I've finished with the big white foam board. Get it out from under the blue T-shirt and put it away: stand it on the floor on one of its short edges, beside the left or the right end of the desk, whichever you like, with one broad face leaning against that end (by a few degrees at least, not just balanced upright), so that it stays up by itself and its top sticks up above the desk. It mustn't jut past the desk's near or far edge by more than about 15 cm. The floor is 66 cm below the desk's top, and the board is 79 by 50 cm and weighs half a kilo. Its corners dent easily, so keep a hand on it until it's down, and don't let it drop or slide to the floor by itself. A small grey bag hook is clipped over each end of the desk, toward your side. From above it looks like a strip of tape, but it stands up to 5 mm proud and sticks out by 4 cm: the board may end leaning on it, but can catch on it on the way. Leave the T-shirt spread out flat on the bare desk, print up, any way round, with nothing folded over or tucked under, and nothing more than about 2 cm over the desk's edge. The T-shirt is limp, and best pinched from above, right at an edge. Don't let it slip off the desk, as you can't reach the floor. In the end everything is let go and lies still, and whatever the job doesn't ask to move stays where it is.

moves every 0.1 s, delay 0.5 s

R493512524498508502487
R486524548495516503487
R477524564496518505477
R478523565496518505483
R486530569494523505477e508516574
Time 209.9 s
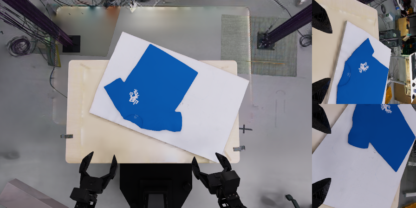C587 R554677203488583555598502518093e568626095 L442679204512560579599500485093e424605075

R483534576492526506484e504511580
R482537576490527507477e500505584
R479536571491524506483e496498580
R480530556494516503481
R482528545496512502488
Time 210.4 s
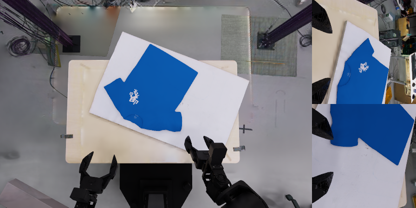C587 R546688226498586552599508492065e558636121 L442679204512560579599500485093e424605075

R485528532498506501493
R488529522
R495518509e505494517
R499504502e507497507
R502500501
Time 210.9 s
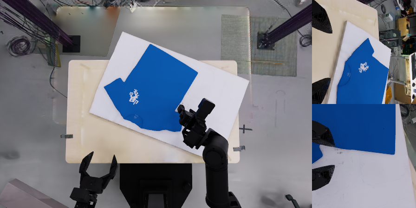C587 R538706258508591540587513452037e558636152 L442679204512560579599500485093e424605075

hold
hold
hold
hold
hold
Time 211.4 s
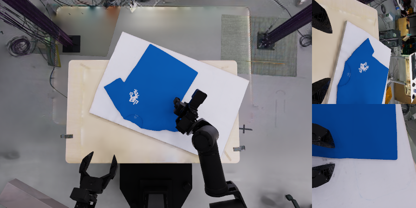C587 R535713263508592539587513452035e558634161 L442679204512560579599500485093e424605075

hold
R500504500
R500507500
R500509500
R500509500e512497507
R499506500500500500465e512497506
R502503499499499499465
R499500500500499500476
R500500500500500500491
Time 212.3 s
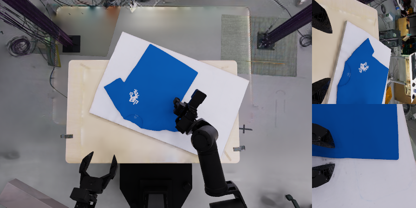C587 R535715264508592539587513452035e558633162 L442679204512560579599500485093e424605075

R500500499500500500492
R500500499500500500492
R506494496
R512488492
R510492495
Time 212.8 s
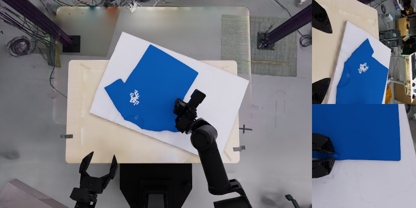C587 R535717264508592539587513452009e561633163 L442679204512560579599500485093e424605075

R504498498e508499499
Re506499501
hold
R499499502
R499499501
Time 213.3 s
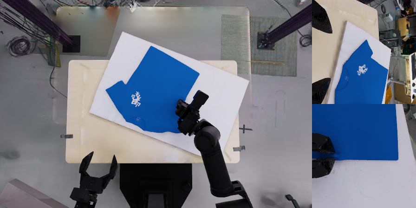C587 R538713262508592539587513452009e563633161 L442679204512560579599500485093e424605075

hold
hold
hold
hold
hold
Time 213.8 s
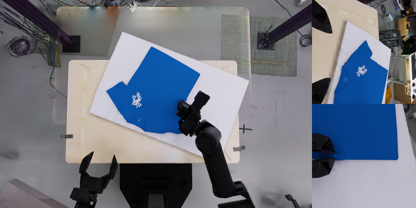C587 R538714262508592539587513452009e566633161 L442679204512560579599500485093e424605075

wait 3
R525501494500497500492
R551501488500494500492
R570504484499495498492
R565503484500494499492
R562502485500494500492
R565503484499494499492
R559503486500495499492
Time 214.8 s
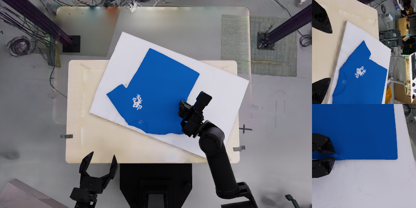C587 R547714259505592540589514457009e572632159 L442679204512560579599500485093e424605075

R554503486500496499492
R541505487
R534506490
R516504494
R508503496
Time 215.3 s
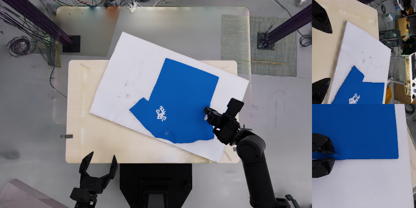C587 R578714253500591541594514468009e593627152 L442679204512560579599500485093e424605075

R501501499
R501501499
R501501499
hold
hold
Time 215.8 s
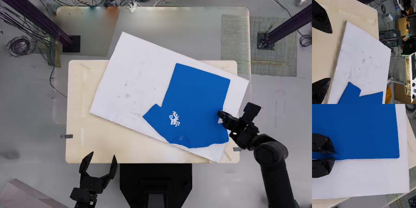C587 R591716249500592540594513470009e601622149 L442679204512560579599500485093e424606076

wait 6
R500501500500500500522 L486511523495504499480
R500501500500500500522 L472522545489508498480
R500501500500500500517 L458518563491508500465
R499500500500500500507 L458517564491508499474e455535581
R507484496 L459520562490508499465e454521586
R515468491 L458520562490508499476
R529476488502497501491 L462522559489508498466
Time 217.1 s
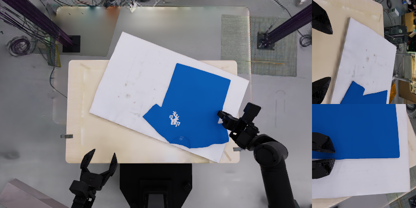C587 R591716248500592540594513469023e602622148 L438686211519567572598495479079e418612086

R533493483504493502491 L461523558488508499476
R540506476503492502483 L464525555489508499469
R540510474503492503487 L466525554490507500479
R543512473502493502481 L473529547494503500490
R542513472502493502486 L479529545
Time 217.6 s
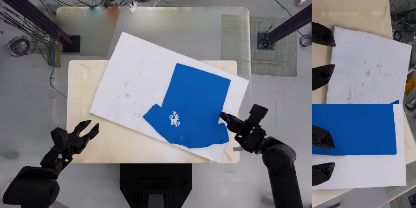C587 R596708246498591541595515471027e607618144 L420697241532578553593485466031e401623128

R525508483501496501494 L491520522
R509505491 L499506507
R498500500e497504499 L499500501
Re497504499
R498499502
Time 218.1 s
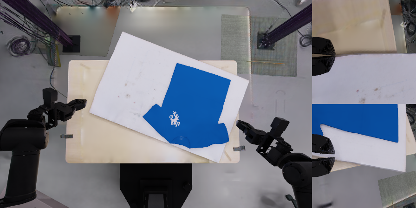C587 R616711234486587547597523487000e617609136 L405711267538584540589480459000e399617165

R498499501
hold
hold
hold
hold
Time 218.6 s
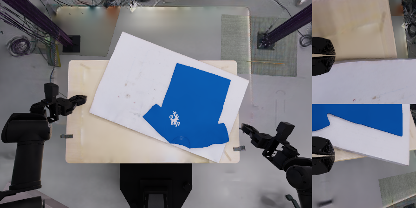C587 R618713232486588546597522487000e618608135 L405712269538584539589479460000e404615174

hold
hold
R498511501 L501511499
R495521503 L503522498
R492521503 L507523496
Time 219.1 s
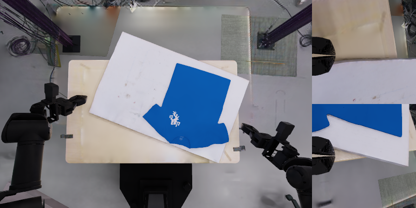C587 R618713232486588546597522488000e617608135 L405713268538584539589479460000e404615174

R492515505 L509517496
R492507506 L509508497
R490502506 L510503497
R495499504 L507500499
R497499503
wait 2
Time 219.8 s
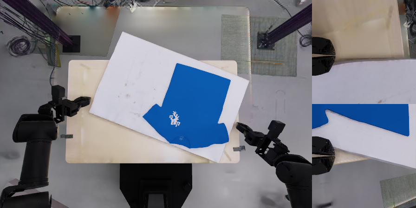C587 R614721233486588545597522488000e614612137 L407721267537584539589479460000e408616177

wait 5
R498500501 L502500499
R495500502 L505500498
R495500501 L504500498
R496500501
R496500501
R496500501
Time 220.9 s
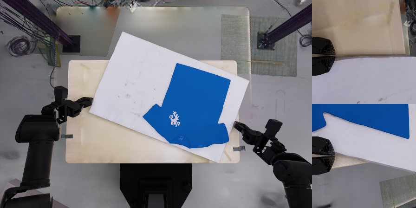C587 R613721234486588546597522488000e613613138 L409721266538584539589479460000e408618175

R497500500
R497500500
R498500500
R498500500
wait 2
R497500500 L503501499
R496500501 L505501498
R492500502500498500500 L499501488500499500500
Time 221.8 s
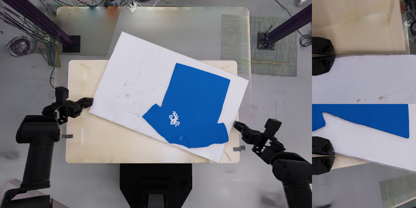C587 R612721234486588546597522487000e613614138 L410721266538584539589479460000e407619172

R488499503500496500500 L493500478499497500500
R480499504500494501500 L482501461499495500500
R474500505500492501500 L476501449500493499500
R467501506500491501500 L470501439499492499500
R462501505500490501500 L467499435499491500500
R457501505500490501500 L465499435499491501500
R456502505499490501500 L466499437499492500500
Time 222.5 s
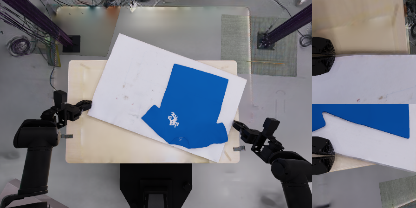C587 R609721236485588545597521492000e612614140 L406720259535584542591480464000e402620161

R454502504499491501500 L466499443500492500500
R453501504500491501500 L466501447500492500500
R454501503500492501500 L466502453499493500500
R455502502499493501500 L468502457499494499500
R454501501499494502500e482513506 L468503465499495500500
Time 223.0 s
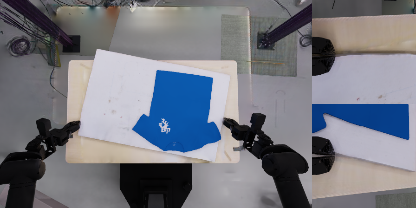C587 R595721239479588543598521506000e611616143 L391720231529584546595479478000e392619134

R458501501499495501500e482513504 L470505469499495500500
R462501500500497501500 L474506477499496499500
R465501500500497501500 L476507481
R472501497 L481507487
R477501496 L484506490
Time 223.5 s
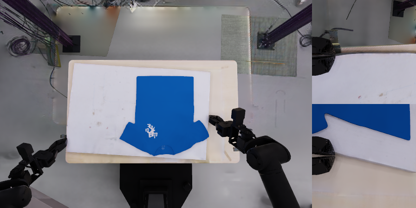C587 R572721243473588539596520520000e605620148 L371719207522584550597480490000e390614116

R486501496 L493505493
R492502496 L499503497
R495502496 L502502499
R496502497 L502502499
R496502497 L503502499
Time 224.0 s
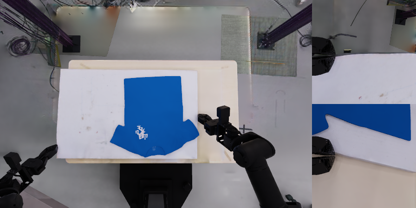C587 R560721244472588538595520523000e599624150 L360720201521584551598479494000e388612115

R496502497 L503502499
R497502497 L502502500
R497501497 L502501500
R497501497 L502501499
R497501497 L502501499
R497501497 L502501499
R497501497 L502500499
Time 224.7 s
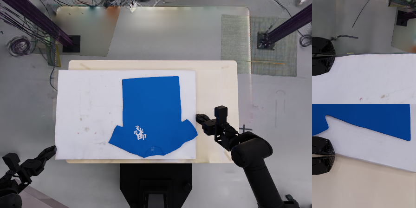C587 R558721244471588538595521523000e598624150 L359721200521584550598479494000e388612116

R497501497 L502500499
R497501497
R497501497
R497501497
R497501497
R501501506 L495498500
R505500514 L488496500
R495500511 L488474503501499501514
R486500505 L490452507501499502505
R464500500 L512451515504500510508
R449499499 L533461520507500517505
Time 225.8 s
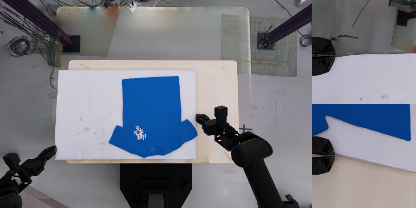C587 R558721244470588537595522524000e597625151 L359721199522584549597479494000e388611115

R439498498500498501500 L555467518508500516516
R442499499 L553467519508500517513
R446499501 L554466521509500517519
R445500500501499500500 L555468520508500516513
R445501499 L557469519508501515519
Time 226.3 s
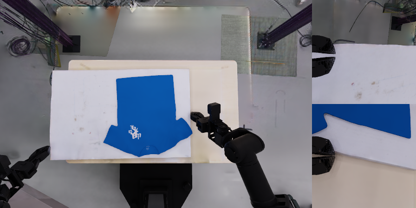C587 R544721246471588537595522523000e590627155 L364705203511584553599490495008e389607106

R446501499500499499500 L556468521508501516514
R459500500 L557469521508500516519
R473500502 L559469522508501516513
R494502504 L538482514505501508508
R502502503 L516494507
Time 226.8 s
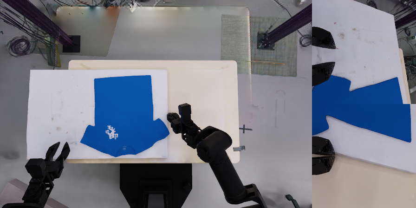C587 R512721245469588536594523526000e574633158 L390689212484575564597523497033e402612095

R507502503 L495497502
R507502503 L494497501
R507502503 L494498501
R507501503 L494498501
R507501503 L496498501
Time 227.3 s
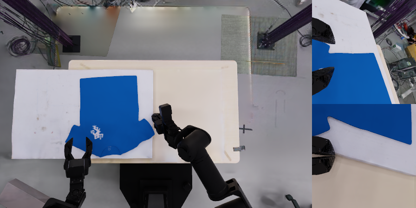C587 R497720245468588536593523528000e563634160 L412679219471565571591541499051e409619097

R505501502 L497499501
R503501501
hold
hold
hold
hold
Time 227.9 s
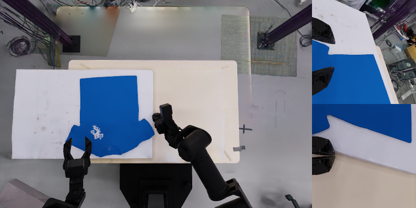C587 R499721245469588536594522527000e564634160 L411679219470564571591542500051e409619097

hold
R503482501
R505463501
R477469509500506497522
R451486512498512494522
R434495505497510496530e466484537
R449501507498507495519
R468508503499501495511
R478509502501498497500
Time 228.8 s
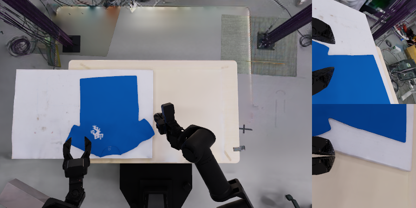C587 R501713246473589537595519524002e563633161 L410679219470564571591542500051e409619097

R490506501
R499502500501498498500
hold
hold
R498499499
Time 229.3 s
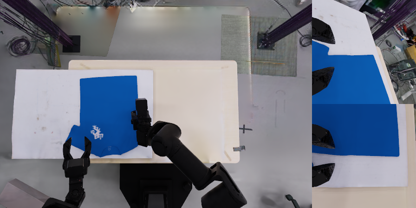C587 R475713250483592536599515509033e550625177 L410679219470564571591542500051e409619097

R498499499
R498499500
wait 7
R500504500
R500507500
R501509500
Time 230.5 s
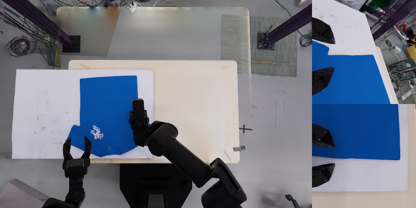C587 R474713250484592537599513510033e549623180 L410679219470564571591542500051e409619097

R501509500
R502506501500499499466
R502503500500499499466
R501500501500500499477
R502501500500500499492
R502501501500500500492
R502501500500500500492
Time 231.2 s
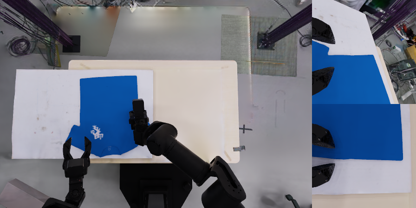C587 R474717249484592536599513511023e548621182 L410679219470564571591542500051e409619097

R509495500
R515489499
R510492501
R501497500
R497499498
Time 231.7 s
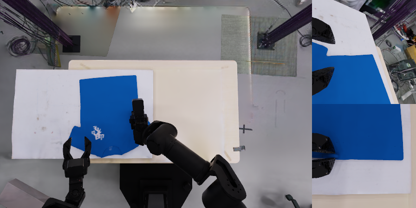C587 R474716250484592537599513511009e549621183 L410679219470564571591542500051e409619097

R498500498
R498500498
R498500498
R498500499
hold
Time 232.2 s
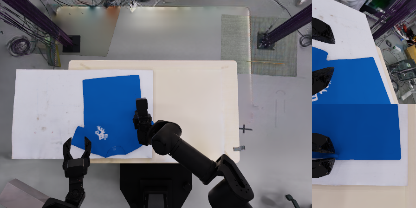C587 R479714251484592537599512511009e554621183 L410679219470564571591542500051e409619097

hold
hold
hold
hold
hold
hold
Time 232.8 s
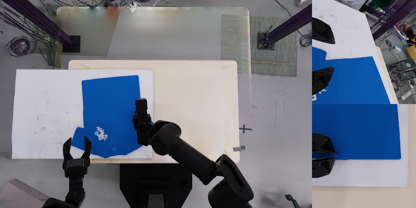C587 R478714250484592536599513511009e555621182 L410679219470564571591542500051e409620098

R528500499 L519505506
R555500499500502500492 L538510513
R572504500500503499492 L552513517
R565501498500502500492 L551512518
R563500497 L551512518
R565500498500502500492 L551512517
R566500499500503499492 L551512517
R565500499 L551512517
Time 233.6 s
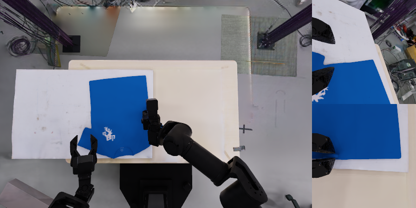C587 R496714250485592537599513509009e569622180 L421682223469564571590544501051e415625103

R565500498500502500492e536491479 L551511517
R567501498e533490478 L551511517e523510529
R566503498500503500492 L550511517e521508531
R567504499500503499492 L549511518
R567506499 L550512516
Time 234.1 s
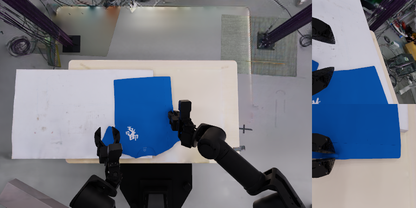C587 R529715248486592537599513506009e592618171 L445688231469564571590543501051e429635116

R569509499500503499492 L548512515
R570510499500503499492 L549517514e522500531
R568510498500503499492e512493489 L551522513e512498542
R556508499500502498492e507497491 L549528512
R542507498 L548531511
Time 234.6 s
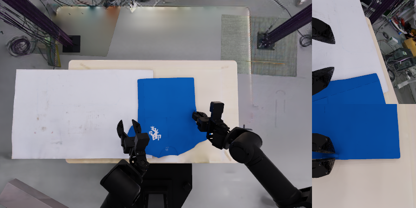C587 R561716247486592537599514503009e607612163 L468694240469564571590543500051e442638130

R521503499 L530519505
R510500500 L508504504
L502500501
hold
hold
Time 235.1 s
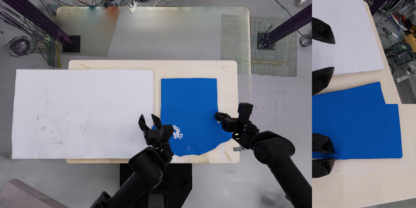C587 R590721246487592538599514500009e613607159 L493707245470565570591541501051e451638146

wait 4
R500500501500501500522 L499510500
R500501501500501500522 L498520500
R500501500500500500517 L497526499
R500501499500500500507 L498525500
R506481494 L490514500500501502500
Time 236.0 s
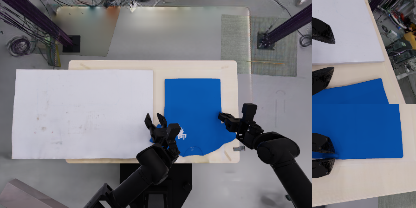C587 R592721246488592538599513500009e614607159 L495708246470564571591542500051e452636154

R511460490 L483503500500501503500
R513447482 L467498500500500510500
R507446471 L456496499500500516500e483499508
R504448461 L448496500500500519500e482498509
R504448459 L448495503500500519500
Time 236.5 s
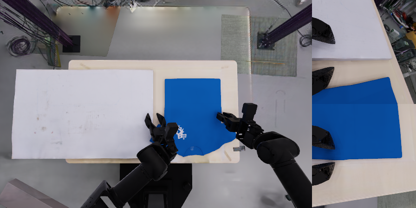C587 R592719245488592537599513499029e617603157 L494718246470564571591542500051e451635157

R502470474 L456496501500500516500
R500494489 L461497501500500514500
R497502496 L469498500500500509500
R498501499 L476498500500500505500
R498501499 L488496500
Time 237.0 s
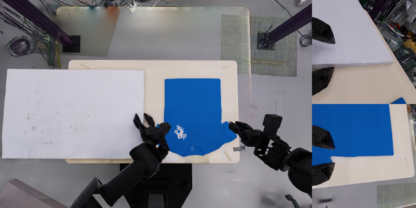C587 R597690231488591539599513498029e629584146 L473716246455555570577564500051e444635159

R499501499 L498496499
L504496499
L505497500e505502495
L497493501500500502500e501502495
L489491500500500504500
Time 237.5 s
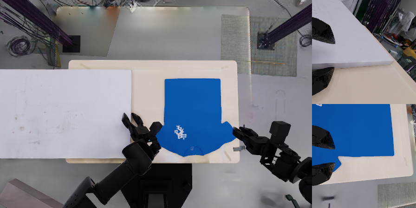C587 R598688229489592538599513499029e631575144 L459715246448548571567574500051e440635160

L483489503500500506500
L482489503500500506500
L483487504500500505500
L483488503500500505500
L490492503501500503500e499501495
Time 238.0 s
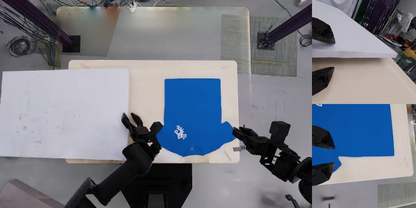C587 R598688229489592538599513499029e631575144 L459712246446546571565576500051e439635159

L497497501e503502495
L501501497
hold
hold
hold
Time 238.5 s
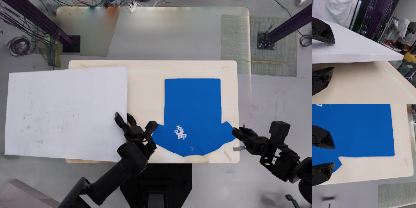C587 R598688229489592538599513499029e631575144 L451707248443541571558582500052e435635159

L499495499499500500460
L497490499499500500460
L495487500501500501460
L496491499500500501471
L496492498499500502474e502503490
L496490498499500502475e503504489
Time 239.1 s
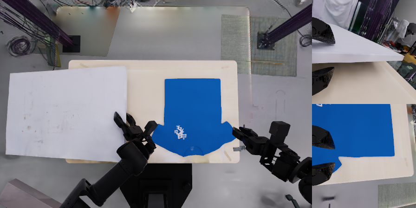C587 R598688229489592538599513499029e631575144 L451706247442541571557582499042e435635157

L480491495499499500477
L464491494499500499478
L451491494499500501478
L452490494500500501480e469496478
L454489495500500498482e469494476
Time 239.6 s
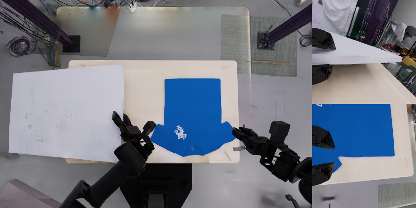C587 R598688229489592538599513499029e631575144 L447699248440537571553585500023e431635155

L452490493499499495483
L448489497499500492484
L448487499500500490485
L448487499501500488490
L449489499501500486490
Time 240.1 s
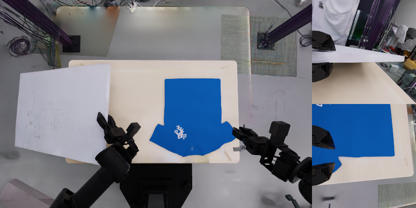C587 R598688229489592538599513499029e631575144 L426693246441538571554584500017e416632147

L448492500501499485490e462467477
L448493500501499484490e468466477
L451496500501499483490
L453498500501499484490
L455503500501499484490
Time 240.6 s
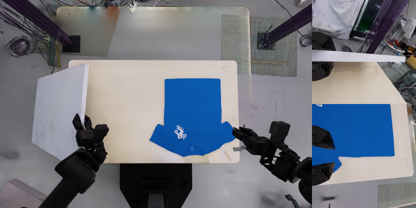C587 R598688229489592538599513499029e631575144 L403689245449549571569573499015e396622139

L457506500501499484490
L463508500501499487490
L468509500501499490490
L473512501501499490490
L475512503501499490490
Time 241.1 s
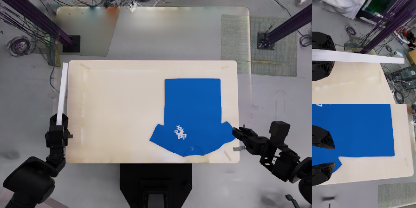C587 R598688229489592538599513499029e631575144 L379690245470564570590543499015e381606130

L484505504501499495490
L493498504
L499495505
L499495505
L499495505
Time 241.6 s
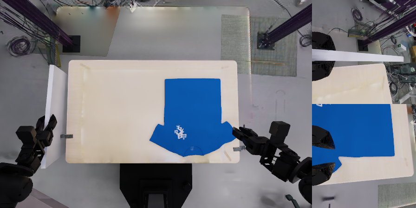C587 R598688229489592538599513499029e631575144 L365697244486570570598521499015e378602128

L499495505
L499495504
L498497503
L499498502
L499499501
hold
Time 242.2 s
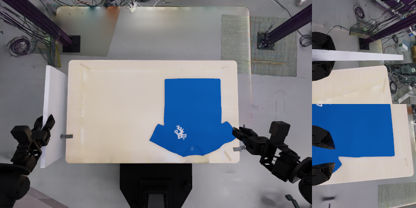C587 R598688229489592538599513499029e631575144 L363698245486570570598520500015e379602129

hold
L499506500
L498512500
L499516499
L501517498
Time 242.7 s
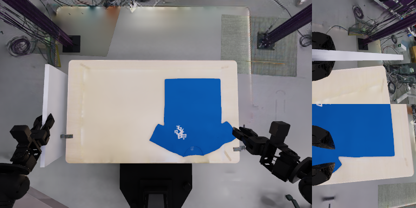C587 R598688229489592538599513499029e631575144 L363697245486570570598521500015e379603129

L501513499
L500509500
L500507500
L500506500
L501507499
L500509498
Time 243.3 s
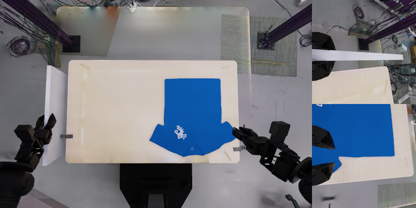C587 R598688229489592538599513499029e631575144 L362703245485569570598521500015e381606131

L500508496
L501508494
L501508493
L501508493
L501508493
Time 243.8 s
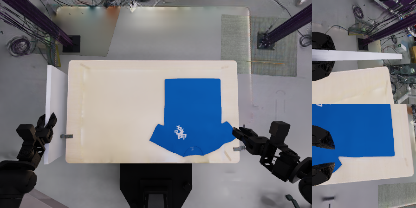C587 R598688229489592538599513499029e631575144 L361704247485568572598521500015e382608132

L502508494
L501507494
L501507494
L501506494
L501506494
L501506494
L501506494
L501506495
L501506495
L501506495
L501506494
L500506494
L500506495
L500504495498500500527
L500502494498500500527
L501501496498500500535
L503497502500500499522
L502496504501500499512
L502497503
L502497503
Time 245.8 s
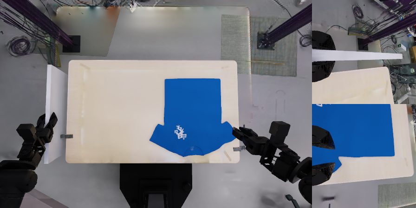C587 R598688229489592538599513499029e631575144 L361706245485570570598521500033e382609132

L502497503
L502498503
L505480495
L509462487
L511456482
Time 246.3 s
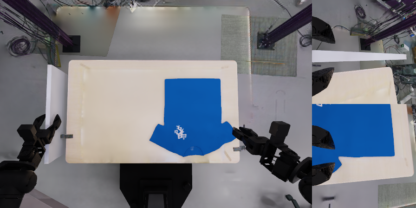C587 R598688229489592538599513499029e631575144 L361706245485570570598521500053e381607131

L515459479
L522464473
L528465469
L531468466
L530467466
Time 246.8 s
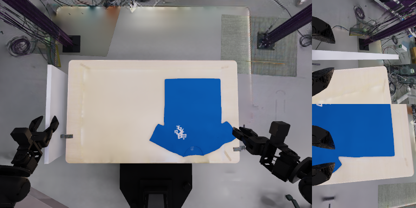C587 R598688229489592538599513499029e631575144 L364693241485569571598520501053e378599125

L517480480
L504493494
L498500499
hold
hold
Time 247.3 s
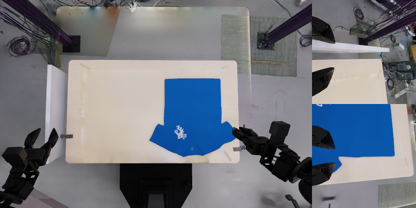C587 R598688229489592538599513499029e631575144 L378676226485570570598521500053e375587111

hold
hold
hold
hold
hold
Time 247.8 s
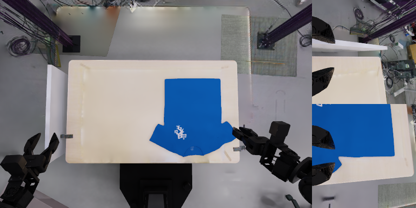C587 R598688229489592538599513499029e631575144 L379674224486570570598521500053e377585106

hold
hold
hold
hold
hold
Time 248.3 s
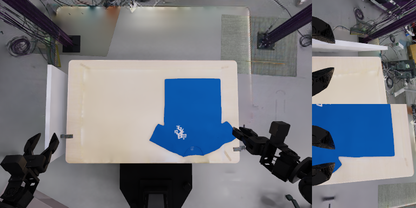C587 R598688229489592538599513499029e631575144 L379674224486570570598521500053e377585106

hold
hold
hold
hold
hold
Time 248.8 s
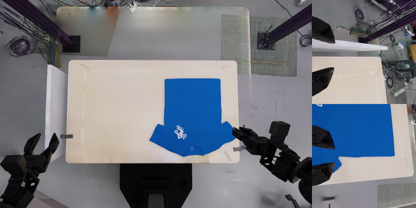C587 R598688229489592538599513499029e631575144 L379674224486570570598521500053e377585106

done
